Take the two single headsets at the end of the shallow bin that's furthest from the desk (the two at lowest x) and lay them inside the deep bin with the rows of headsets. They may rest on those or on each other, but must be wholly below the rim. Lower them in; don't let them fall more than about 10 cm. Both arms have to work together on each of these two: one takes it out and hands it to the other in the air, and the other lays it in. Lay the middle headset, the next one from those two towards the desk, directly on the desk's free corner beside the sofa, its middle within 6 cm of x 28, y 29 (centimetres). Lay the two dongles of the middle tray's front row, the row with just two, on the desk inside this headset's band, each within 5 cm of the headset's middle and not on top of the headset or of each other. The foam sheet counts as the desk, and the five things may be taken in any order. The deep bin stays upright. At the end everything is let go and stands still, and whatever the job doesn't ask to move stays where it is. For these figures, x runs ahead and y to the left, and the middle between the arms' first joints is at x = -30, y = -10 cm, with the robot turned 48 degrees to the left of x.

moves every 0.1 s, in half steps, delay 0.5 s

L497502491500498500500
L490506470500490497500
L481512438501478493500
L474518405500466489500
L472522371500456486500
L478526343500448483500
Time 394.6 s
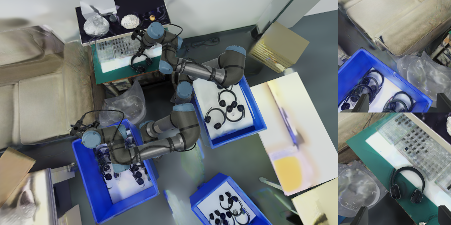C580 R454763402459589521546499589088 L381759267456587521547503588088

L490530316503440480500
L509534301504434479500
L532536287507430479500
L557538281507426479500
L583538282509424477500
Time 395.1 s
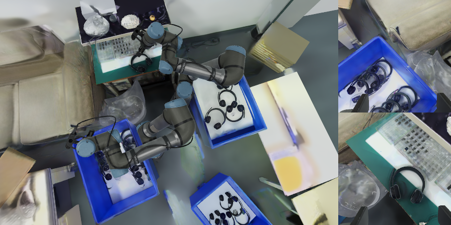C580 R454763402459589521546499589088 L376763244460591509521500598088

L608538290512422477500
L631536305513424479500
L649536326514426480500
L661534350514428480500
L667532373514432483500
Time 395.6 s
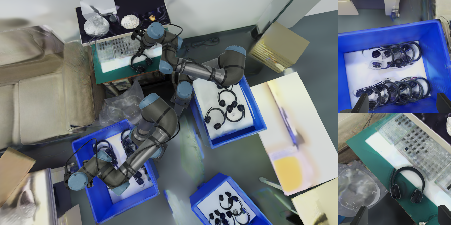C580 R454763402459589521546499589088 L385772195475597495465496594088

L665528400514438486500
L655524421514444489500
L638520443513452490500
L614516462509462492500
L586512477507472493500
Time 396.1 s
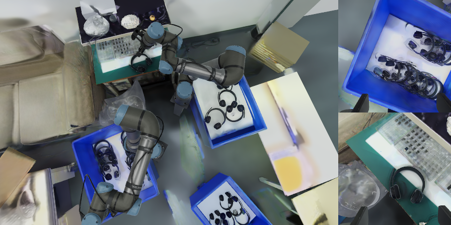C580 R454763402459589521546499589088 L419780156494600498418497557088

L554508486504482496500
L523502495503492500500
L506500497
hold
hold
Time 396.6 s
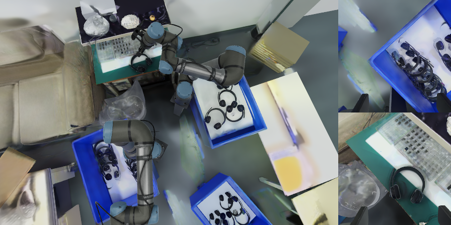C580 R454763402459589521546499589088 L449785144501600506403500524088

hold
hold
R501502504
R508508517500506500500
R517518534499512499500
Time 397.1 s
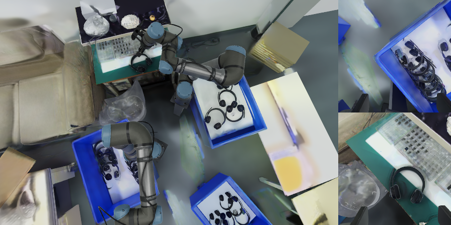C580 R454764403459589521546499589088 L452786143501600507402500521088

R528528554499520496500
R542536571497526494500
R557546587497532494500
R574554598497538494500
R591560604496542496500
R612566606494546494500
R632572603494548494500
R652578598493552493500
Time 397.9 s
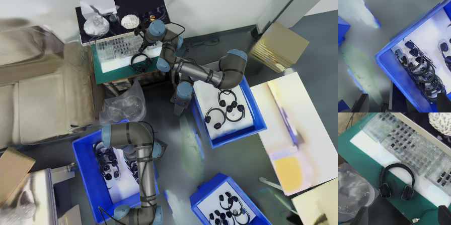C580 R462770416466590526560499580088 L452786143501600507402500521088

R670582588492554494500
R686584573490556496500
R699586551492556497500
R709586530490558498500
R712586508490558498500
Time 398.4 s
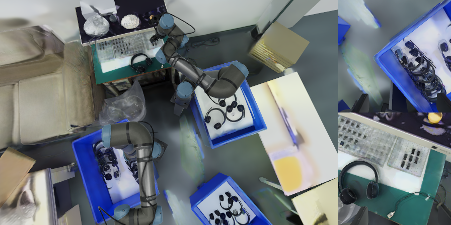C580 R488786439481593533585498553088 L452786143501600507402500521088

R709584485489558500500
R703584464492556500500
R693580442490554501500
R678576427491550503500
R661570415491548503500
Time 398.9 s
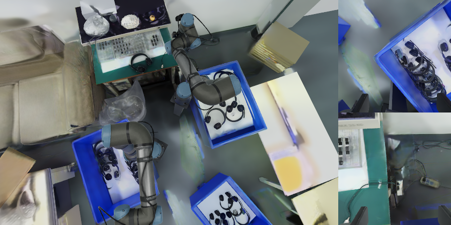C580 R535805450499596529600499510088 L452786143501600507402500521088

R642566408493544504500
R621558406494542503500
R601550409494536503500
R579542417494530503500
R561534431497524503500
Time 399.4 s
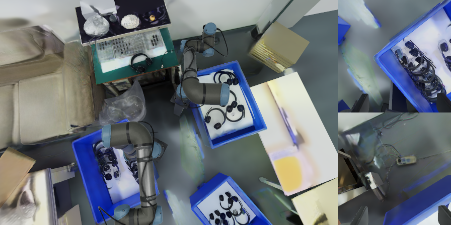C580 R578824437508598521595499467088 L452786143501600507402500521088

R542526448499518501500
R523516469499512501500
R510506487
R503502497
hold
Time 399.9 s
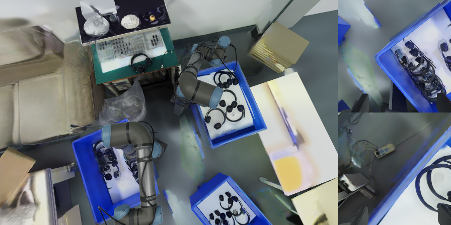C580 R601835417511599513582499443088 L452786143501600507402500521088

hold
hold
R500500500500500500460 L500500500500500500460
R500500500500500500460 L500500500500500500460
R500500500500500500460 L500500500500500500460
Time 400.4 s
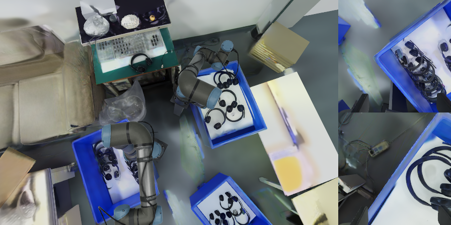C580 R604837413511599512579499438088 L452786143501600507402500521088

R500500500500500500468 L500500500500500500470
R500500500500500500484 L500500500500500500486
R500500500500500500493 L500500500500500500494
hold
hold
hold
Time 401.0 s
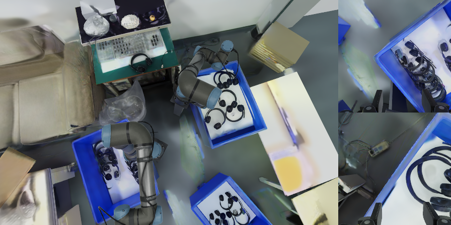C580 R604837413511599512579499438047 L452786143501600507402500521046

R506504492
R520514469499510501500
R542528434497520503500
R558542396496534504500
R565554363496540504500
R560562338496548507500
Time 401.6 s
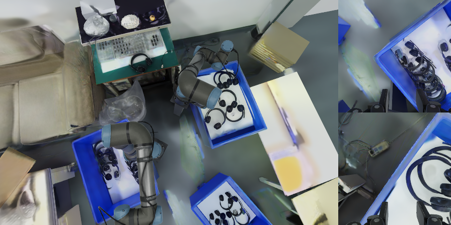C580 R604837413511599512579499438040 L452786143501600507402500521040

R547566317497552508500
R529568304497556508500
R508566302497556508500
R486562309498554510500
R468556324498550510500
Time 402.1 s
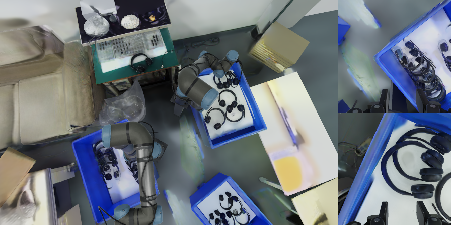C580 R616847389510599507560499420040 L452786143501600507402500521040

R456550347500546508500
R455542377500538506500
R458530409501530504500
R472518446500518503500
R486508477500508503500
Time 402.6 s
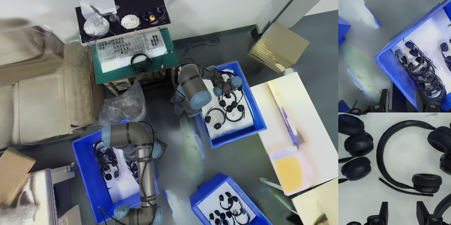C580 R617861344504600502521501402040 L452786143501600507402500521040

R497502494
hold
hold
hold
hold
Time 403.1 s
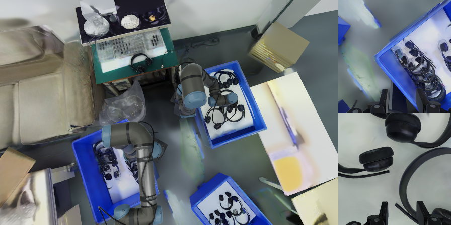C580 R609868325501600501499501400040 L452786143501600507402500521040

R503508500
R506526500
R510552502501500499500
R506574500
R501586499503500497500
R496586499
R490578498503500497500
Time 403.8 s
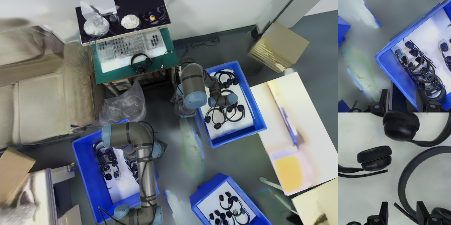C580 R610869325501600501499501400040 L452786143501600507402500521040

R487562498
R489540497
R494518500
R497504500
hold
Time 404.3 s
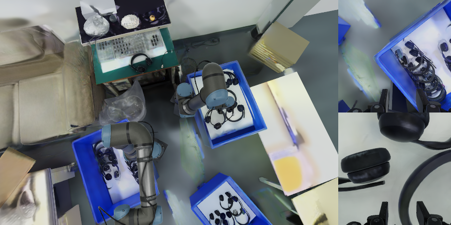C580 R611887325502600503499503400040 L452786143501600507402500521040

hold
hold
hold
hold
hold
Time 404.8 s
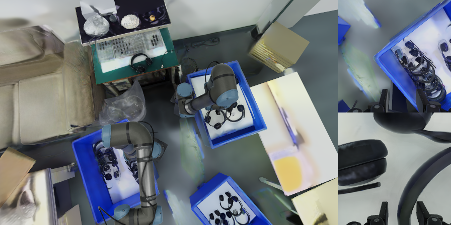C580 R609892325503600503499503400040 L452786143501600507402500521040

R501500499500502500460
R501500499500502500460
R501500499500500500460
R500500500500500500476
R500500500500500500484
R500500500500500500484
R500500500500500500484
hold
R503490500
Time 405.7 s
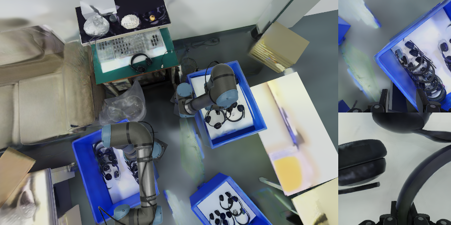C580 R609892325503600503499503400016 L452786143501600507402500521040

R507464501
R510430502
R508404500
R500396500
R494404500
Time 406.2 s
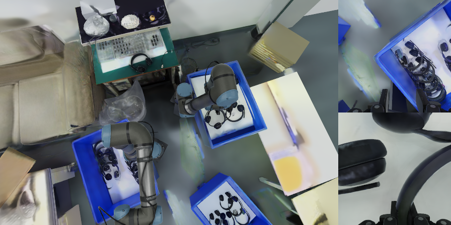C580 R609892325503600503499503400016 L452786143501600507402500521040

R492434500
R497468500
R499494499
hold
hold
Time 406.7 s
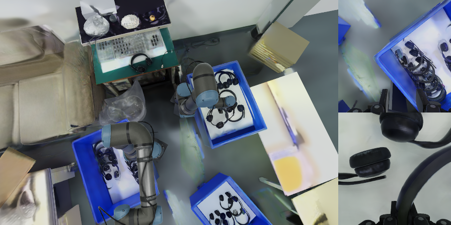C580 R610872325503600503499503400016 L452786143501600507402500521040

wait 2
L506502497499498499500
L524506488499488499500
L554514472497476497500
L585522458494462497500
L615528452492450494500
L645534451492440494500
L674540458490430493500
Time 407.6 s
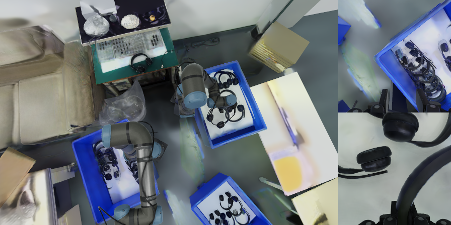C580 R609869324503600503499503400016 L453786142502600507402500519040

L701544471490422493500
L724548491487414490500
L743550514489408489500
L753552543489404489500
L757554576489402489500
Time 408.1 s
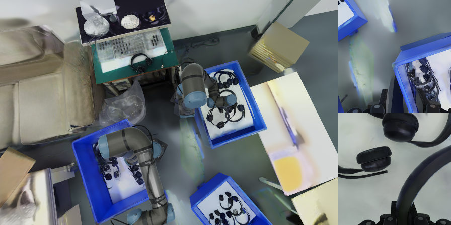C580 R609869324503600503499503400016 L481792131504600502403504478040

L755554611487400487500
L746554642489400486500
L729552671489400486500
L705552692490402484500
L678550710490406484500
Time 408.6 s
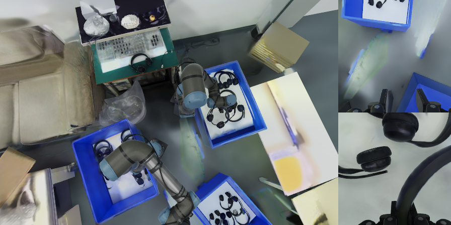C580 R609869324503600503499503400016 L537804136513599498444506417040

L649546718492412486500
L618542720492418486500
L590538709494424486500
L565534694494432486500
L545528669496442487500
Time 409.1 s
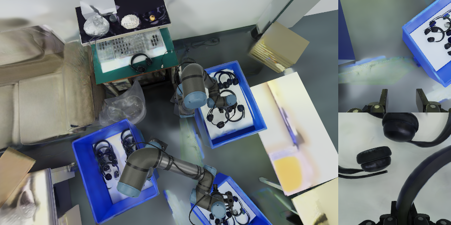C580 R609869324503600503499503400016 L588815176525597505521499402040

L528522640496454490500
L517518603497466494500
L506512564500480497500
L501506527500492500500
L500502506
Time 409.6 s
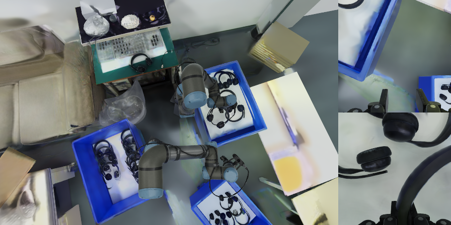C580 R609869324503600503499503400016 L609823223530594516571489431040

hold
hold
hold
hold
R507492479497506500490
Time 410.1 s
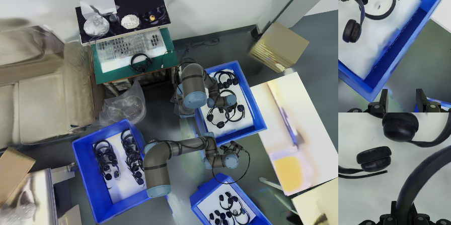C580 R609869324503600503499503400016 L611826237530593520581487443040

R523474418487522498490
R536444336476544498490
R525418271469558500490
R494402248467562501490
R467406272470556504490
R463430343479540504490
R479466428490518501490
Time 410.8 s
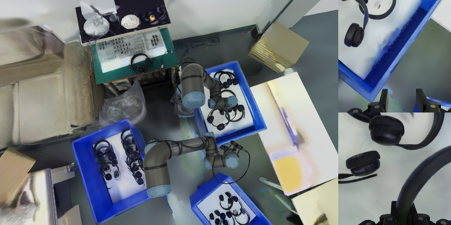C580 R613864311503600496486496401016 L611826237530593520581487443040

R495492483
hold
hold
hold
L511534509
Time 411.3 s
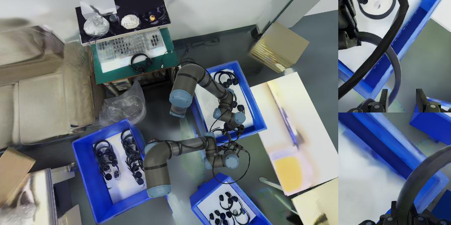C580 R608847268496597476452477416016 L611826237530593520581487443040

L531600526500496503500
L534626531499494504500
L518584521499496504500
L504524507
hold
hold
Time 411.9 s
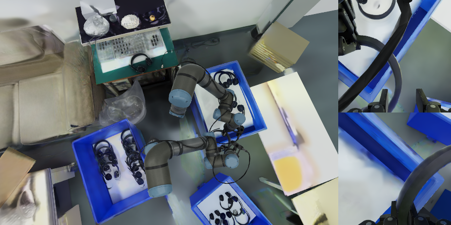C580 R609847268496597476452477415016 L614832238529593520581487443040

hold
L499500501500500500460
L499500501500500500460
L499500501500500500462
L499500501500500500477
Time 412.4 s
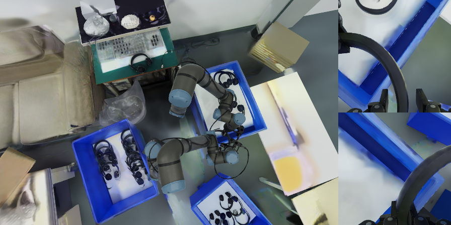C580 R609847268496597476452477415016 L616843241527594520582488445040

L499500499500500500486
L499500499500500500486
R499498501500500500524 L499500499500500500486
R499496501500500500524
R500486503500500500524
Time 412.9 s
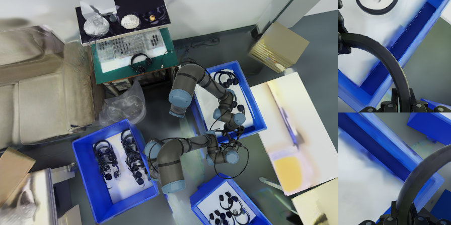C580 R609847268496597476452477415016 L616843241527594520582488445015

R501476507500500500517
R503468509
R503466509
R503468506
R503474506
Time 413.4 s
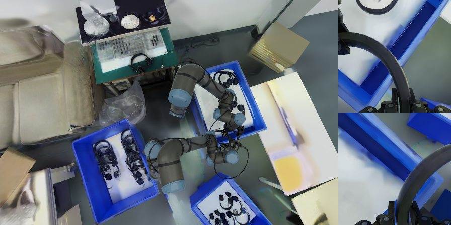C580 R608846268496597476452477415036 L616843241527594520582488445014

R503486503
R501494501
hold
hold
hold
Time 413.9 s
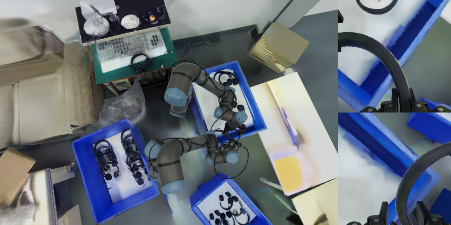C580 R609839270496597476452477415040 L616843241527594520582488445014

hold
L500500494
L499500476500504500490
L493502448500508500490
L487502421499514501490
L480504394500518503490
L470504370500524503490
L456506347500528503490
L439504333500532503490
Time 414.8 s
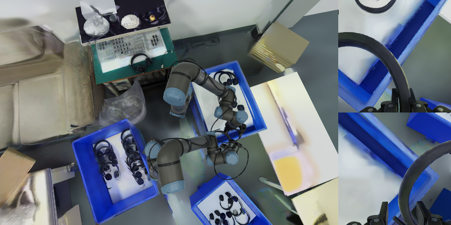C580 R609838270496597476452477415040 L616843237528594519581488443014

L424506320500534503490
L404506311500538503490
L385508308500542503490
L362508308500544503490
L341510315501546504490
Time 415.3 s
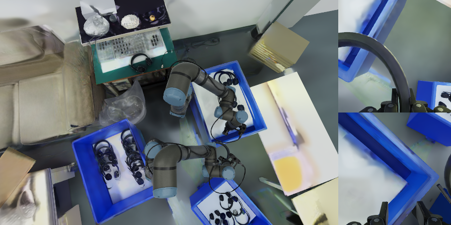C580 R609838270496597476452477415040 L608844206529595514569489428014

L321508326503546503490
L301510340503550503490
L285510358503550503490
L272510379503552503490
L262510403503552503490
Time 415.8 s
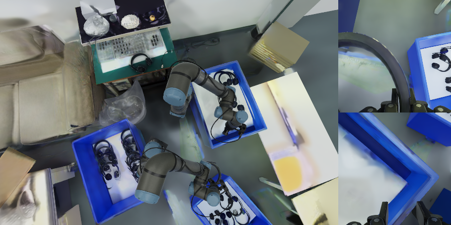C580 R609838270496597476452477415040 L580845162530595504541491409014

L255512427503552503490
L253512454503552503490
L256512479504552501490
L265510503504552501490
L272512525503550500490
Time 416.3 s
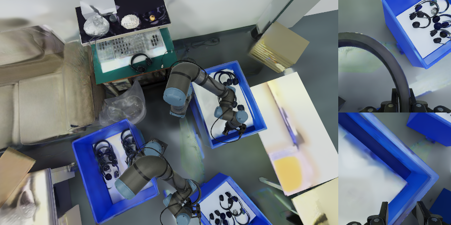C580 R609838270496597476452477415040 L530848130528596494502493400014

L286512545503548500490
L301512563503546500490
L318510575504546499490
L339510585504544499490
L358510589504540499490
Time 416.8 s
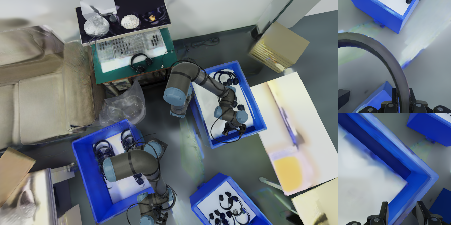C580 R609838270496597476452477415040 L474850126522597486461496408014

L377510592503536500490
L393510591501534499490
L411508587501530499490
L427506577501526499490
L443506567503522500490
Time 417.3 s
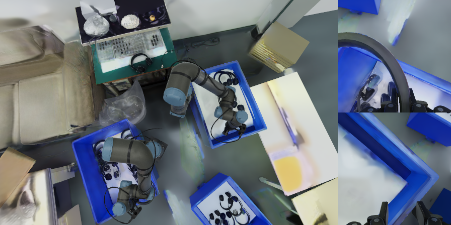C580 R609838270496597476452477415040 L433853143517597482431498428014

L458506555501518499490
L471504542501514499490
L483502525501508499490
L494502511
hold
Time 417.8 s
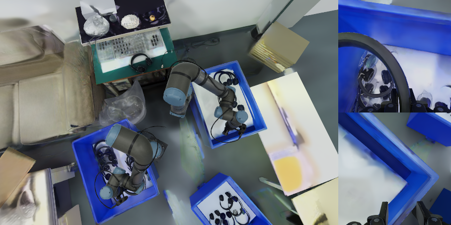C580 R609838270496597476452477415040 L413854162513597479416500446014

hold
hold
hold
L496502496
L487508481
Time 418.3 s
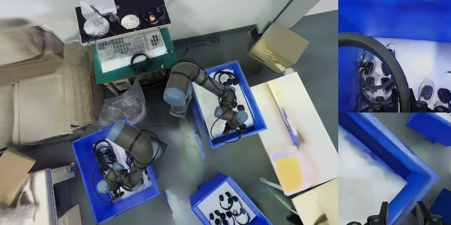C580 R609838270496597476452477415040 L409855167512597479412501452014

L472518460
L458534443
L446550427
L437570416
L430592409
L427614409
L429636413
L431656422
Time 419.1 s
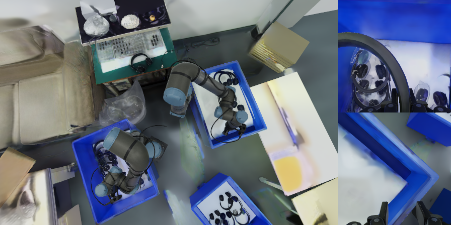C580 R609838270496597476452477415040 L402860158512597479413501452014

L437674433
L445684447
L457690464
L466688480
L477676494
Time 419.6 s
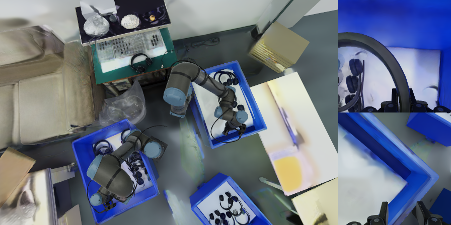C580 R609838270496597476452477415040 L386887137512597479413500452014

L486658503
L493632510
L497600511
L500562508
L501526504
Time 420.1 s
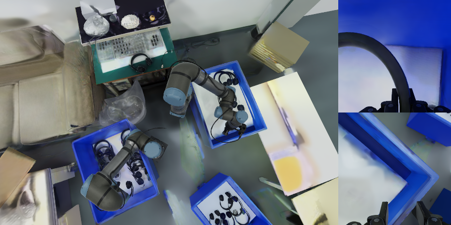C580 R609838270496597476452477415040 L376930129512597479413500452014

L500506500
L500500500
hold
hold
L499500501500500500534
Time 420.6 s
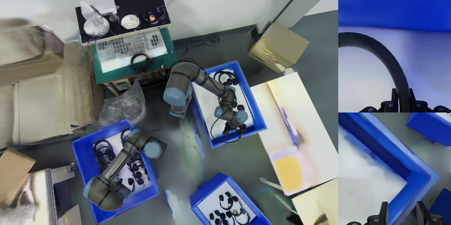C580 R609838270496597476452477415040 L375950131512597479413501452014

L499500501500500500534
L499500501500500500534
L500500500500500500523
L500500500500500500511
hold
hold
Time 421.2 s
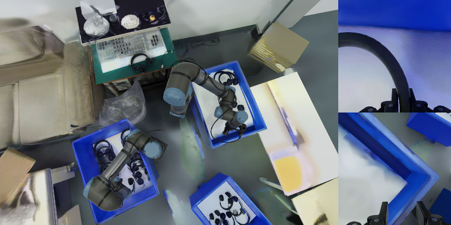C580 R609838270496597476452477415040 L375950131512597479413501452025

hold
L500492497500498500500
L499464493500492503500
L499426487501482504500
L499386484501472507500
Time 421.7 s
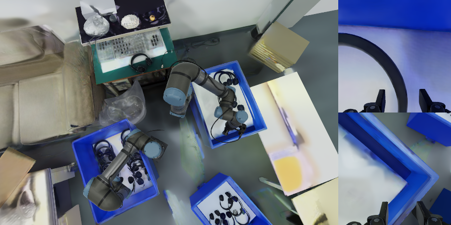C580 R609838270496597476452477415040 L375950131512597479413501452048

L503356486504466507500
L510330493503460509500
L520316506506456509500
L528310520506452509500
L538312536506450509500
L545320549504450507500
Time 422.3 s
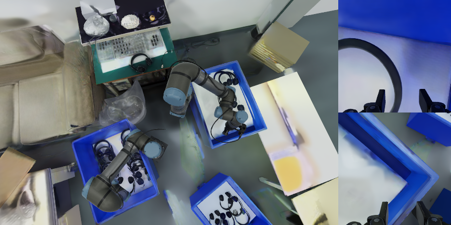C580 R609838270496597476452477415040 L375932129512598483421499439048

L549336561504452507500
L550356568506456506500
L549380570506460506500
L542406563504466504500
L532432550503474503500
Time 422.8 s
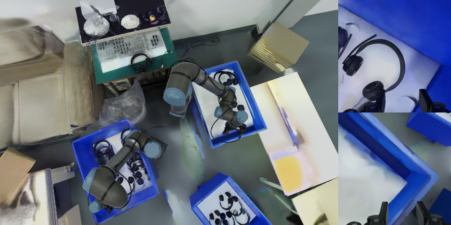C580 R609838270496597476452477415040 L382890135511599491450498414048

L518460533501484501500
L508482514501494501500
L501496504
hold
hold
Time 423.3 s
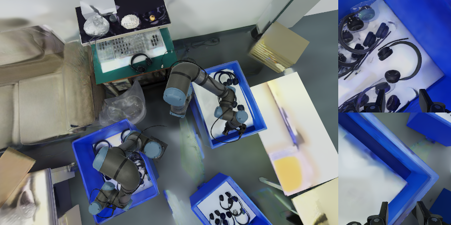C580 R609838270496597476452477415040 L392863149509600498478500402048

hold
R515514510504504499500
R555552542513512496500
R601598586524522490500
R623634623533530490500
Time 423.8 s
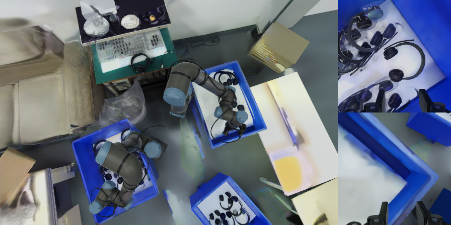C580 R609838270496597476452477415040 L393861151508600499480500402048

R617644640535532493500
R592628628531530497500
R557588592521520499500
R524540541508510500500
R507510510
hold
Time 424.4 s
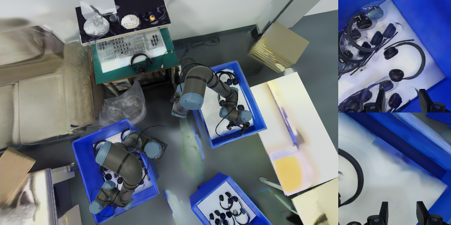C580 R629861290499600495437496423040 L393861151508600499480500402048

hold
hold
hold
R503530500
R506600503
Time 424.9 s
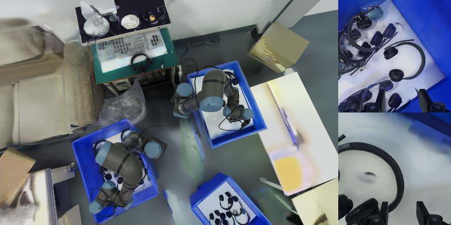C580 R636872301499600504430503428040 L393861151508600499480500402048

R500660506
R491650506
R491578503
R496520501
hold
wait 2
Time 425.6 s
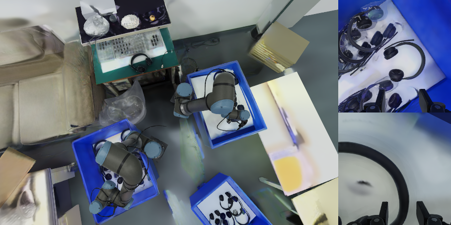C580 R636894302499600504430502428040 L393861151508600499480500402048

hold
R499500499500500500460
R499500499500500500460
R499500499500500500460
R499500499500500500476
R501500499500500500482
R501500499500500500482
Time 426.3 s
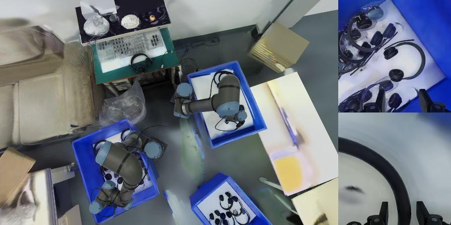C580 R636896302499600504430502429040 L393861151508600499480500402048

R504472499500500500482
R506406500
R503346500
R499356501500500500483
R497424500500500500484
R500480500500500500484
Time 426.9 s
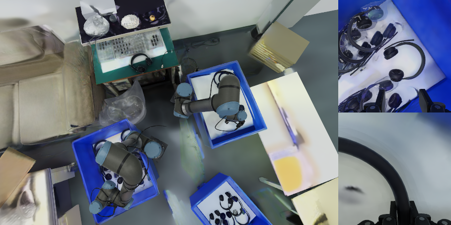C580 R636896302499600504430502428018 L393861151508600499480500402048

hold
hold
hold
L506500494500498500500
L519498482500492497500
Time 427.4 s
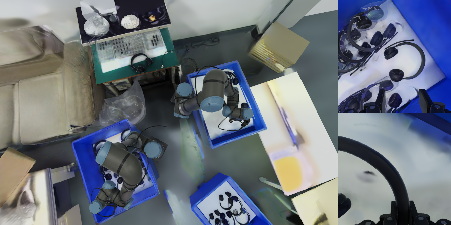C580 R636873302499600504430502428017 L393861151508600499480500402048

L536494462500484497500
L557492441501474496500
L581490423501466496500
L606488411503460494500
L630484404503454494500
L652482401504446493500
L678480404504440493500
L702478411504436493500
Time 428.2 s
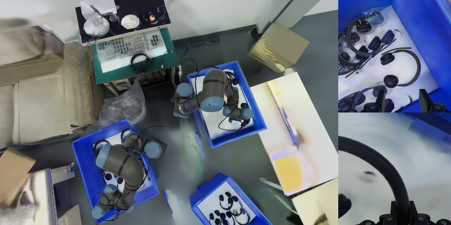C580 R636873302499600504430502428017 L403860142510599501495501400048

L724476426506432494500
L742472444507430493500
L761470466509426492500
L772468494509424492500
L777466523510422493500
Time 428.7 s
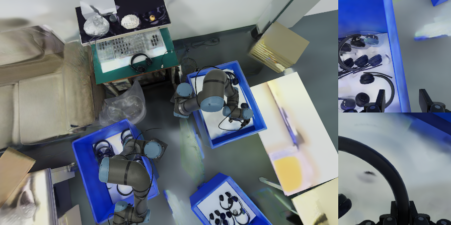C580 R636873302499600504430502428017 L440855120513599509538503408048

L777466554509422494500
L772464583510422496500
L762464613510422496500
L748462638511424494500
L728464661513426496500
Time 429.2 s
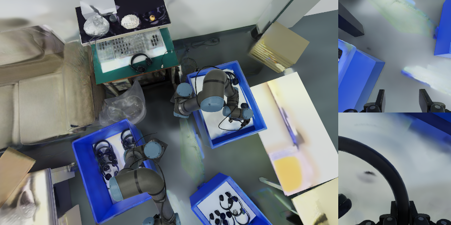C580 R636873302499600504430502428016 L500848114510597522584504445048

L705464677511428497500
L679464688510430499500
L652464695510434499500
L625466694511440500500
L601470686510444502500
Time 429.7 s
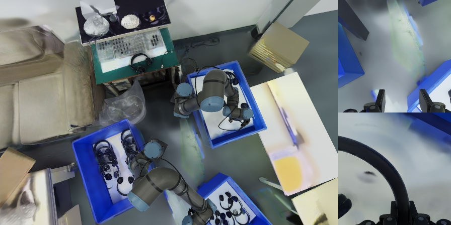C580 R636873302499600504430502428016 L559839140497595532600502505048

L580474676508450500500
L561476659507456501500
L542480638507464501500
L531484612504470501500
L519488582503478500500
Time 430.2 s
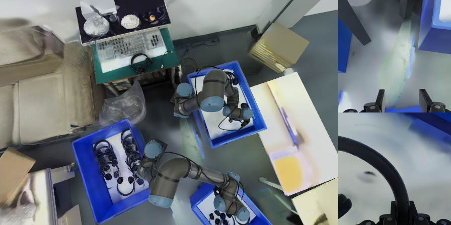C580 R636873302499600504430502428016 L593830184480592534584499554048

L511494548501486501500
L505498520
L503500506
hold
hold
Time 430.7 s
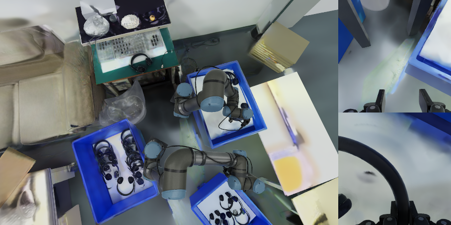C580 R636873302499600504430502428016 L603826214470591530566497575048

hold
R496496484499508499490
R482482445493528493490
R461462389489558486490
R434442341483584480490
R407430314482600476490
R380424309480608472490
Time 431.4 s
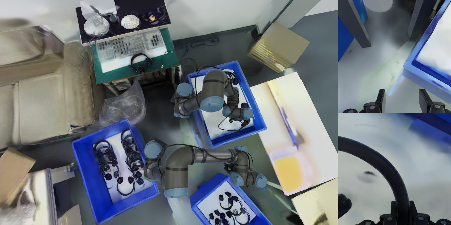C580 R636873302499600504430502429016 L604825217469590530564497577048

R362424322480608472490
R360428349482598473490
R378442387486580477490
R417462433490550484490
R461484471496522493490
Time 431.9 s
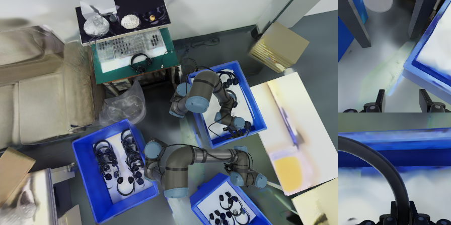C580 R620860267513598487402511485016 L604825217469590530564497577048

R489496494
hold
hold
hold
hold
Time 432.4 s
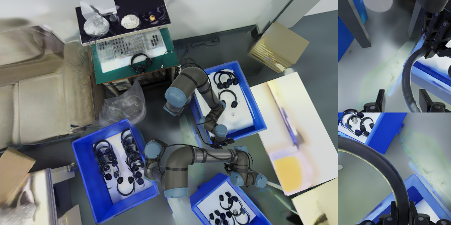C580 R597848244516594469411527536016 L604825217469590530564497577048

L491534511499504504500
L470594535496508513500
L459618543493508515500
L470574527494504511500
L490522507
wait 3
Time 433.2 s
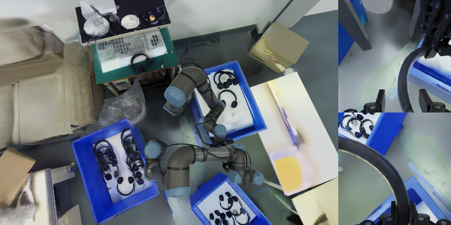C580 R596848244516594469411527536016 L600838222464589529566502575048

L499502499500500500460
L500502500500500500460
L500502500500500500460
L500500500500500500470
L499500499500500500481
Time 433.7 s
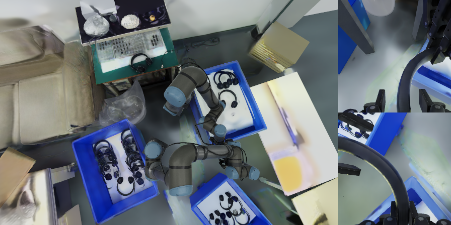C580 R596848244516594469411527536016 L599841223463588528567504574048

L499500499500500500481
R500498500500500500524 L499500499500500500481
R501496501500500500524
R499486504500500500524
R497476508500500500516
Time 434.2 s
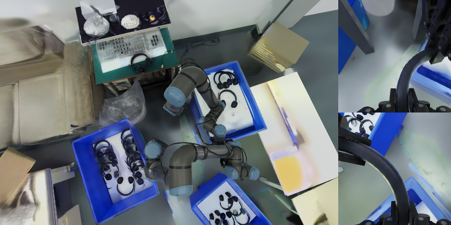C580 R596848243516594469411527536016 L599841223463589528567504574019

R494470508
R496470510
R494470508
R496474507
R497486503
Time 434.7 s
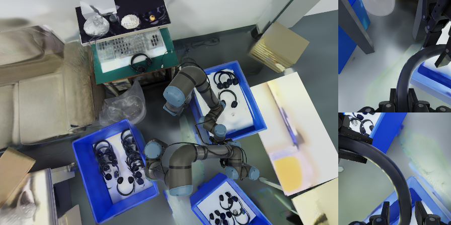C580 R596846244516594469411527536040 L599841223463589528567504575019

R500496500
hold
hold
L499500493
L493500470497506500490
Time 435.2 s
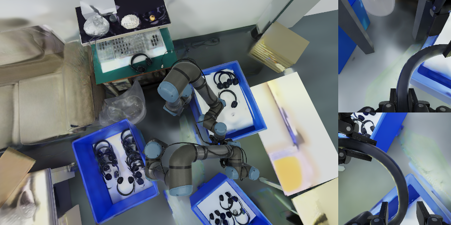C580 R595840246516594469411528536040 L599841223463588528567504574019

L485500439497512500490
L474498405494520500490
L462498378493526499490
L443498354490532498490
L424498334489536500490
L403496321487540501490
L377496312487544501490
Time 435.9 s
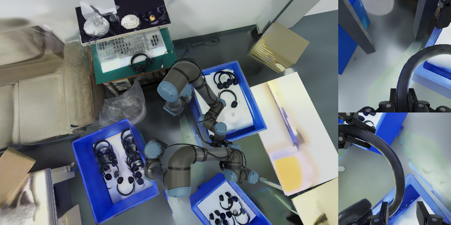C580 R595840246516594469411528536040 L596841213465589529571505570019

L352496312487550501490
L325496316487552504490
L301496328486556506490
L277496344484556507490
L259496366484558507490
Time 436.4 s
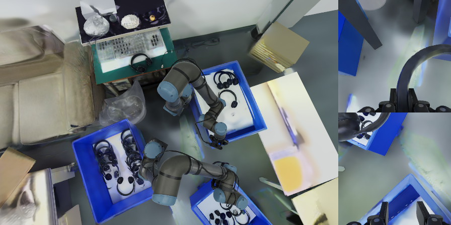C580 R595840246516594469411527536040 L577840175474592530589510545019

L242496391484560510490
L232496421486562511490
L228496451487560513490
L230496482490560513490
L237498512490558513490
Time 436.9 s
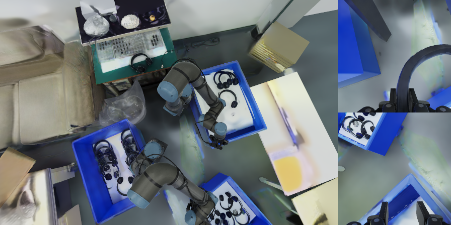C580 R595840246516594469411527536040 L530840137483594529599517501019

L248498540491558514490
L266498561491554514490
L284496580494552514490
L307496591496550513490
L331498599497546511490
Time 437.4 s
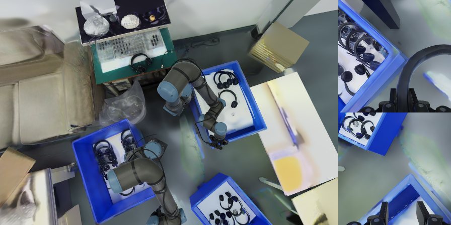C580 R595840246516594469411527536040 L468839127488596527585524453019

L356498602497542511490
L382498596498536510490
L404498588498530510490
L426500573500524508490
L449500556500518506490
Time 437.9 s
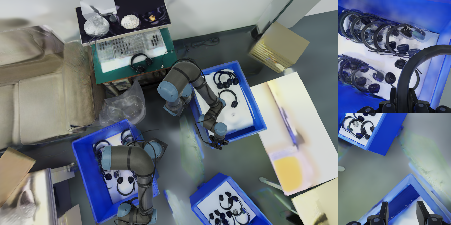C580 R595840246516594469411527536040 L419838145489596527556529422019

L470500532500512503490
L489500514
L497500503
hold
hold
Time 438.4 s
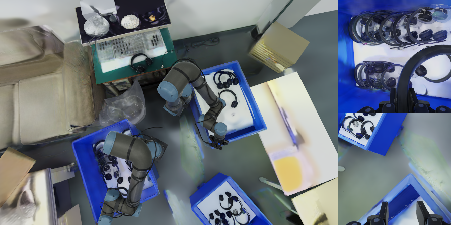C580 R595840246516594469411527536040 L398838164489595529534531411019

hold
L496506496
L487528484
L476558470
L466590457500502500490
L458618454500504500490
L452646454500506500490
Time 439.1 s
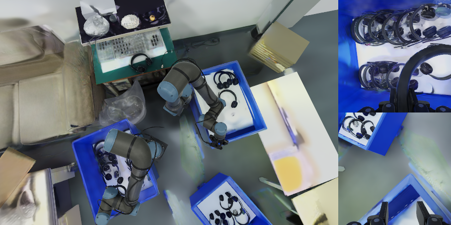C580 R595840246516594469411527536040 L396838166489595529532531410019

L449668463500506500490
L451686475500506500490
L456696492501506499490
L462700510501506499490
L471694525501506499490
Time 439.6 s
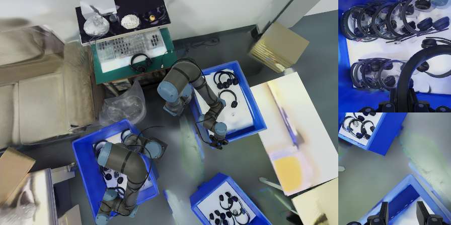C580 R595840246516594469411527536040 L389860157490595529530531410019

L481680538
L490660544500504500490
L494634545
L498602538500504500490
L500562525
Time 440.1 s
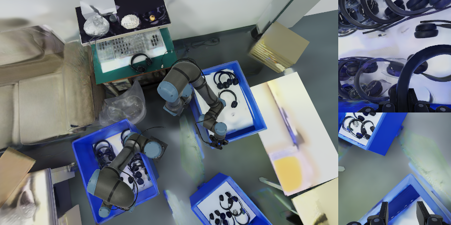C580 R595840246516594469411527536040 L379904156492595530526531408019

L500528511
L500506503
hold
hold
hold
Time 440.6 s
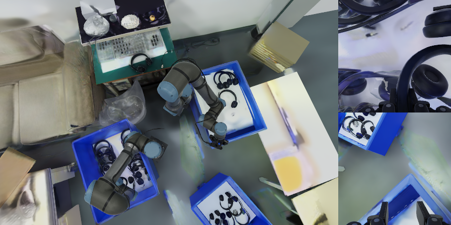C580 R595840246516594469411527536040 L378932165493595530523531408019

L500502500500500500530
L500500500500500500530
L500500500500500500530
L500500500500500500520
L500500500500500500508
hold
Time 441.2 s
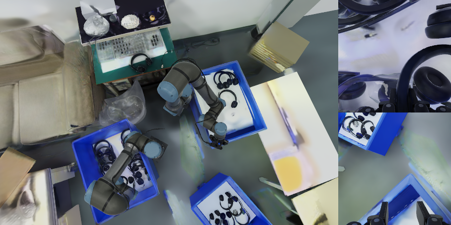C580 R595840246516594469411527536040 L378933165493595530523531408019

hold
hold
L499488496
L494458489497500497500
L489412477492502494500
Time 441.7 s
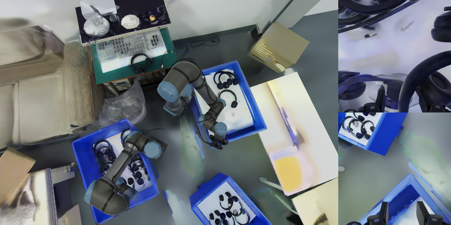C580 R595840246516594469411527536040 L378933165493595530523531408048

L488368473485502490500
L489334477482502487500
L496312487479502487500
L503304500477502488500
L511308511479502490500
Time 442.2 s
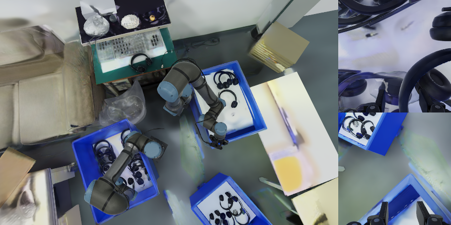C580 R595840246516594469411527536040 L377926164494596528524529407048

L515324521479500490500
L521350527482500493500
L521386527486500494500
L515430519492500497500
L506470509
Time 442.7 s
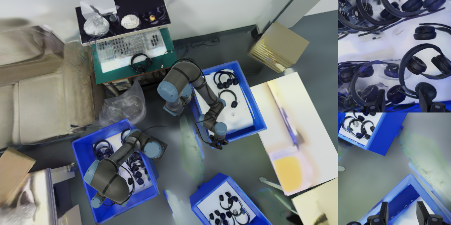C580 R595840246516594469411527536040 L376885161504599512524511404048

L503494503
hold
hold
hold
hold
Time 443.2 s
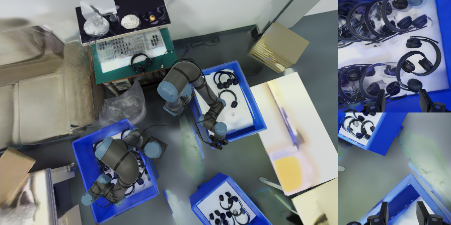C580 R595840246516594469411527536040 L380861166508600502524500403048

R513502507501498501500
R545510526504492501500
R591520553508482503500
R633534590511472506500
R663544626514464509500
R677552666515458513500
R676558700517454514500
R663564732515452519500
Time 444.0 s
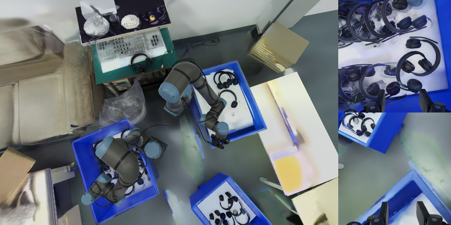C580 R602842250517595472409526533040 L380861166508600502524500403048

R638570752513454519500
R608570758511454520500
R575568754510458518500
R546560735507462518500
R521552701503468514500
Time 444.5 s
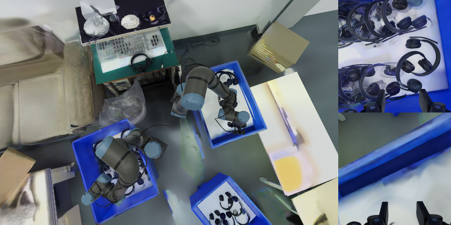C580 R641854290514598489401514503040 L380861166508600502524500403048

R506540651501476513500
R499526593500484508500
R500512540500494503500
R500504508
hold
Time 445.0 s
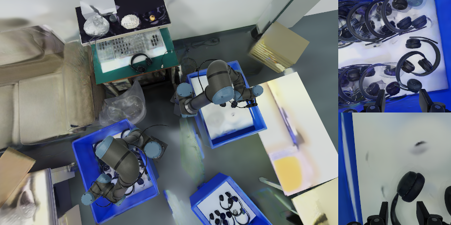C580 R658868346501600498404500471040 L380861166508600502524500403048

hold
hold
R501532499
R501602499500498500500
R496662496501496499500
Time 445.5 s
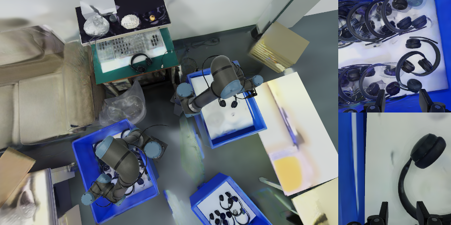C580 R658872357498600498407498465040 L380861166508600502524500403048

R490650493
R492578494
R499520499
hold
hold
hold
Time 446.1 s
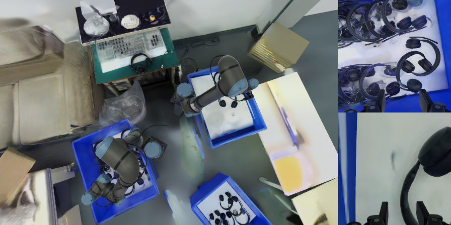C580 R658894357499600499407499463040 L380861166508600502524500403048

R500500500499500499460
R500500500499500499460
R501500501499500499461
R501500501500500500476
R501500501500500500485
R499500501500500500485
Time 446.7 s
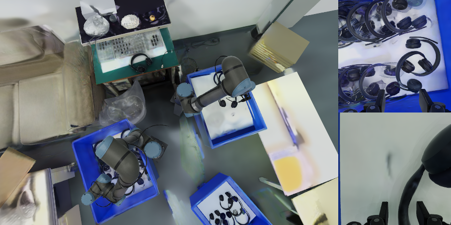C580 R658897356499600499407499463040 L380861166508600502524500403048

R499500501500500500485
R501470501
R506406500
R503346500
R501356499
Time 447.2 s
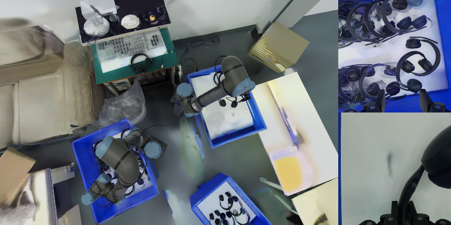C580 R658897356499600498407499463015 L380861166508600502524500403048

R499422499
R499480499
hold
hold
hold
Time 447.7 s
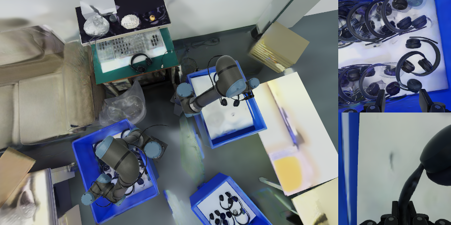C580 R658876357499600498407499463014 L380861166508600502524500403048

hold
R500498506
R500492525
R494484557
R488476588
R479468616
R469460640
R453454661501500501490
R435448676
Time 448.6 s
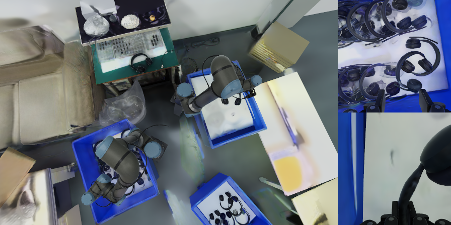C580 R657872361499600498407499463014 L380861166508600502524500403048

R415442687501500504490
R391436691
R367434692
R340430685499502501490
R319428675
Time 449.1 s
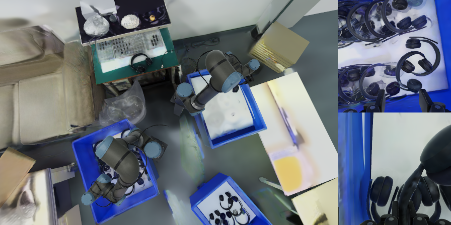C580 R648863393499600499407498463014 L380861166508600502524500403048

R296424658500502503490
R281424636500500503490
R266422612
R259424585497500503490
R258426558
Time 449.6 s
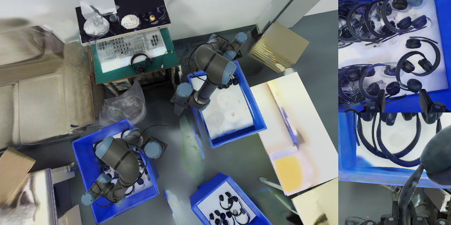C580 R616848436497600498407496464014 L380861166508600502524500403048

R262428532496500501490
R269430505
R281432482496500501490
R297436464
R315440452496502501490
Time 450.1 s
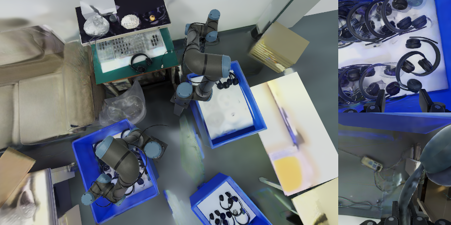C580 R563830461495600497407494464014 L380861166508600502524500403048

R339446442
R361452438497500500490
R383458438497500500490
R404464442
R426472450
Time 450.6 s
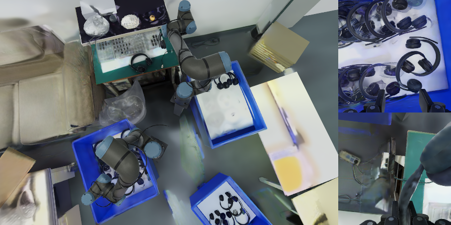C580 R514815457494600494407493464014 L380861166508600502524500403048

R448480461499500499490
R469488477
R487494490
R497496497
hold
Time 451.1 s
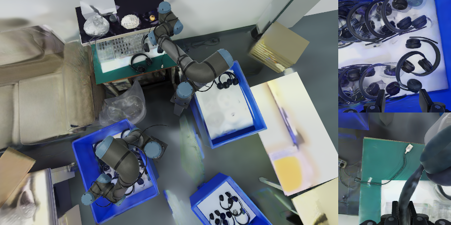C580 R487806443494600492407492465014 L380861166508600502524500403048

hold
hold
hold
R484506504500498500490
R440522514500494500490
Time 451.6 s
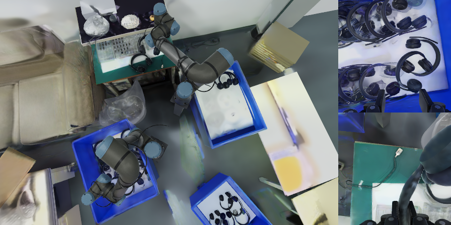C580 R484805440495600492407492465014 L380861166508600502524500403048

R380546523500488500490
R319574521500482500490
R274602506500478500490
R246628481500474500490
R236650451500474500490
R248662420500474500490
R275664399500476500490
R314650391500478500490
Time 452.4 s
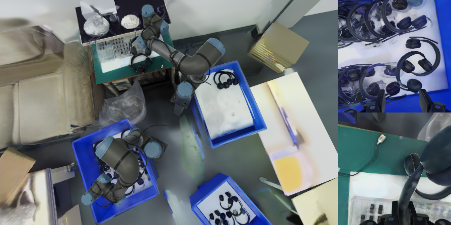C580 R454817443496600491411492456014 L380861166508600502524500403048

R362624405499484499490
R417580436499490499490
R466536471
R492510491
hold
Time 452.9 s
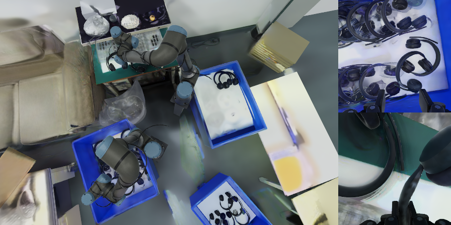C580 R399852426497600491422492438014 L380861166508600502524500403048

hold
hold
R500500500500500500526
R500500500500500500526
R500500500500500500526
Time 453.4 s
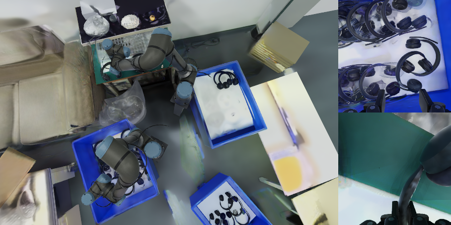C580 R389862418498600490424492435014 L380861166508600502524500403048

R500500500500500500518
R500500500500500500505
hold
hold
R499470501
R499412501
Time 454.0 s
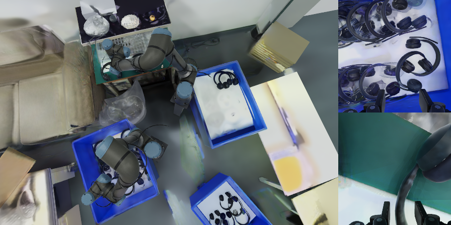C580 R389862418498599490424492435040 L380861166508600502524500403048

R500386500
R501424499
R503476500
hold
hold
hold
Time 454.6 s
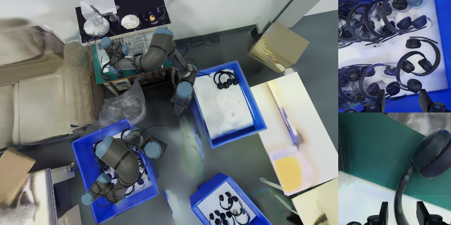C580 R388850418498599490424492435040 L380861166508600502524500403048

R503504517501508499500
R512514561506528497500
R524528613511550494500
R537536643513564493500
R540534638511562494500
R532524598509546497500
R515512547504522499500
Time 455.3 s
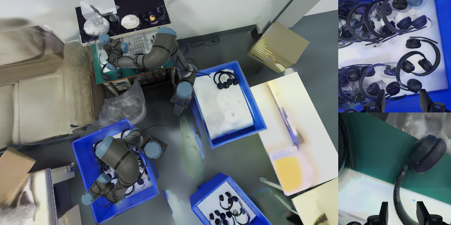C580 R389847421498600491421493440040 L380861166508600502524500403048

R504506513
hold
hold
hold
hold
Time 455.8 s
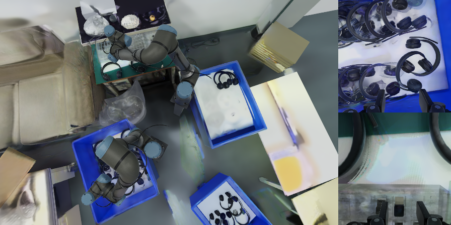C580 R396853446500600500403500475040 L380861166508600502524500403048

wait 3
R500502500500500500480
R500504500500500500480
R501504501500500500480
R501506501500500500495
R501504501
R500506500
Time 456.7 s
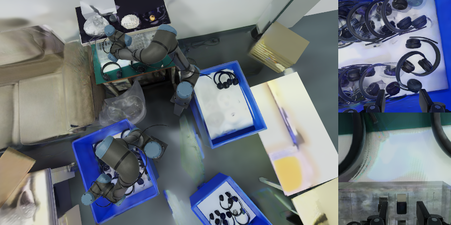C580 R396854447500600499403500475040 L380861166508600502524500403048

R500504500
R500506500
R500506500
R500506500
R500506500
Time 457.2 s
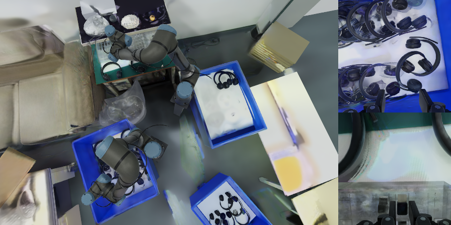C580 R396855447500600499403500475020 L380861166508600502524500403048

R500504500
R501504499
R503504500
R503504500
R503504500
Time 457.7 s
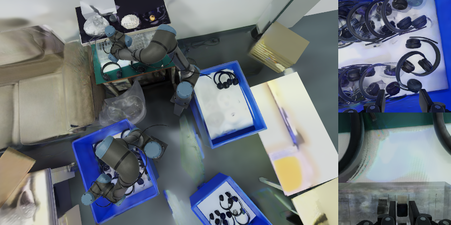C580 R396856447500600500403500475020 L380861166508600502524500403048

R503504500
R503504500
R503504500
R503504500
R503504500
R503504500
R503504500
R503504500
R503504500
R503502500501500499491
R503500500501500499491
R503502500501500499492
R500496497
R500496497
R500496497
R499484499
R499472499
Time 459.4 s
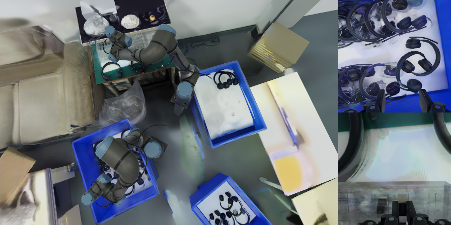C580 R396856447500600500403500475013 L380861166508600502524500403048

R497472500
R497484500
R499494499
R499496499
R499496499
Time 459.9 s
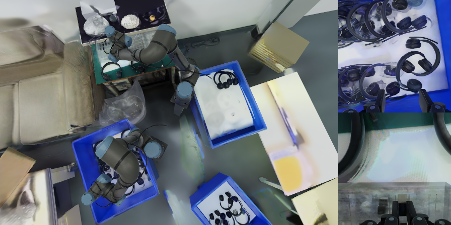C580 R397854447501600500403501475013 L380861166508600502524500403048

hold
hold
R471488464
R411468383
R365448308
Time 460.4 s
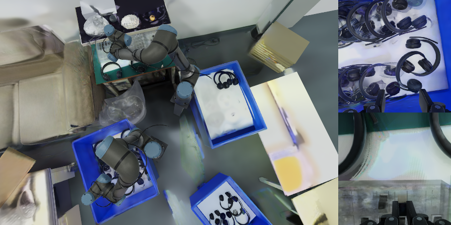C580 R396852447500600500403500475013 L380861166508600502524500403048

R383452315
R443474402
R485494473
hold
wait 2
R486540483
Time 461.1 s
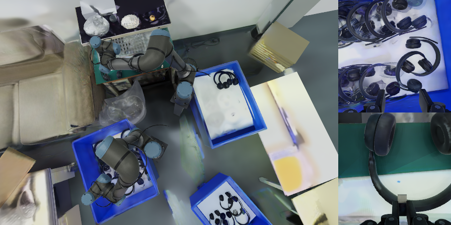C580 R376844416500600500403501475013 L380861166508600502524500403048

R465612450
R460642436
R476594456
R494530486
hold
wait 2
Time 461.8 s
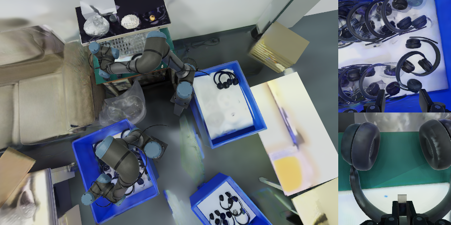C580 R371859409500600500403500475013 L380861166508600502524500403048

R500500500500502500507
R500498500500502500507
R500498500500500500507
hold
hold
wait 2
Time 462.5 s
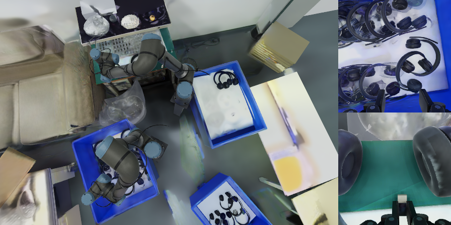C580 R370863408500600500403500476019 L380861166508600502524500403048

R510460518
R531390551
R542360565
R529410541
R510474513
hold
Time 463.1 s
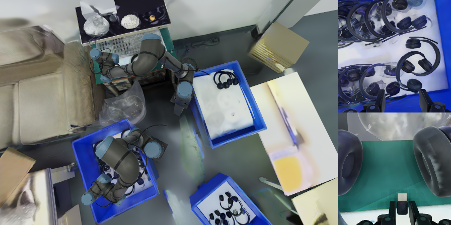C580 R370862408501600500403501476020 L380861166508600502524500403048

hold
hold
R529514544500502500500
R600540637500506500500
R675564710500510500500
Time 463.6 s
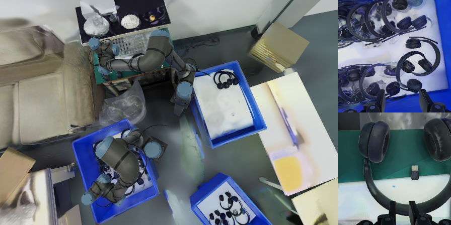C580 R376844416500600500403500476020 L380861166508600502524500403048

R631544651500508500500
R594528593
R536510534
R528508526
hold
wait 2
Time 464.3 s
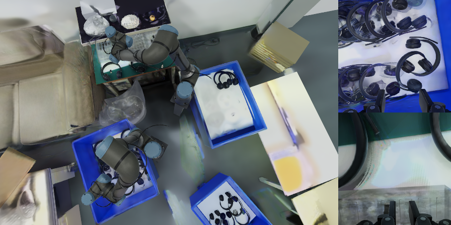C580 R399853445500600500402500480020 L380861166508600502524500403048

hold
R500504500500504500500
R500508500500508500500
R500510500500508500500
R501512501
R501512501
R501512501
R503510500
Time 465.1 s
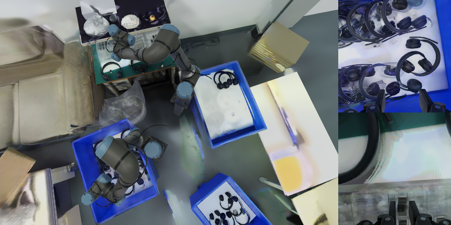C580 R403854448500600500402500483020 L380861166508600502524500403048

R503506500500500500491
R503504500500500500491
R501502501500500500491
hold
hold
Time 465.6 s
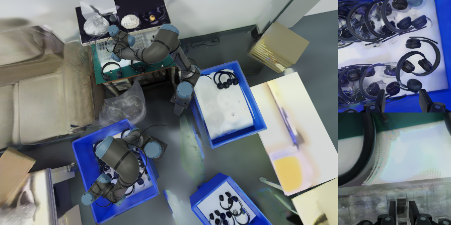C580 R403856448500600500401500484020 L380861166508600502524500403048

hold
R501490499
R501478499
R500476500
R496484501
R497494500
R499496501
R499496501
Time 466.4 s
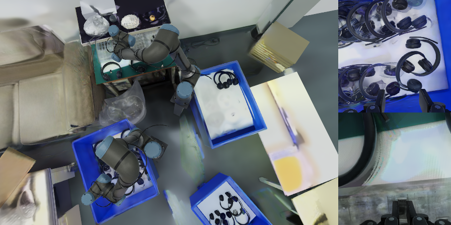C580 R403855448501600500401501484013 L380861166508600502524500403048

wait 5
R472488463500496500500
R415464379500490500500
R372444301500484500500
R387450311500486500500
R446474399500492500500
R486494472
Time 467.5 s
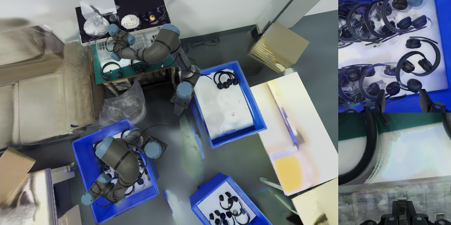C580 R402853447500600500401500484013 L380861166508600502524500403048

hold
hold
hold
R486540483
R464612449
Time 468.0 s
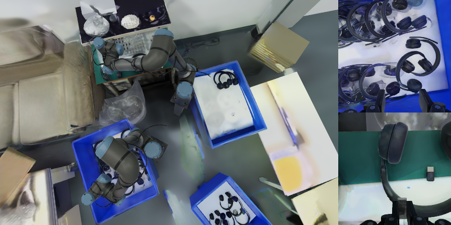C580 R383844417500600500403500475013 L380861166508600502524500403048

R460642433
R478594455
R496528487
hold
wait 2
R500502500500500500507
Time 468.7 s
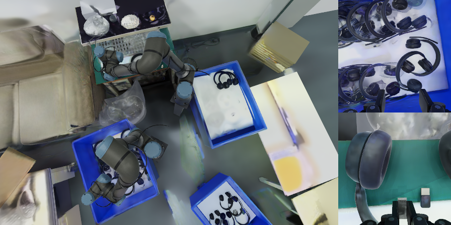C580 R378863409500600500403500475013 L380861166508600502524500403048

R500500500500500500507
R500500500500500500507
hold
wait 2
R510462518
R531390551
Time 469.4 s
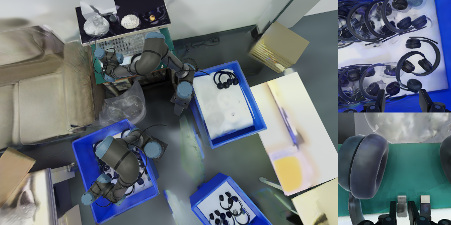C580 R378863409500600500403500475020 L380861166508600502524500403048

R539358565
R525404543
R507472513
hold
hold
hold
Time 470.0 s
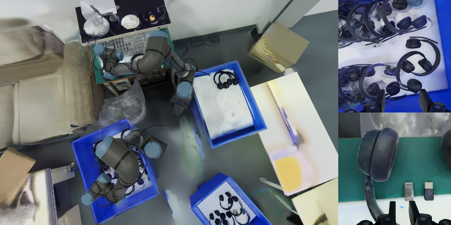C580 R382848416500600500403501476020 L380861166508600502524500403048

hold
hold
hold
hold
hold
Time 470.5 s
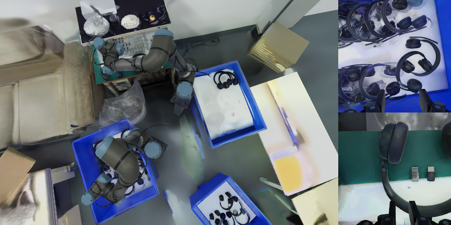C580 R384844417500600500403500476020 L380861166508600502524500403048

hold
hold
hold
hold
hold
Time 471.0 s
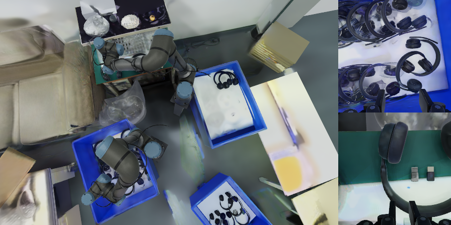C580 R383844417500600500403500475020 L380861166508600502524500403048

done
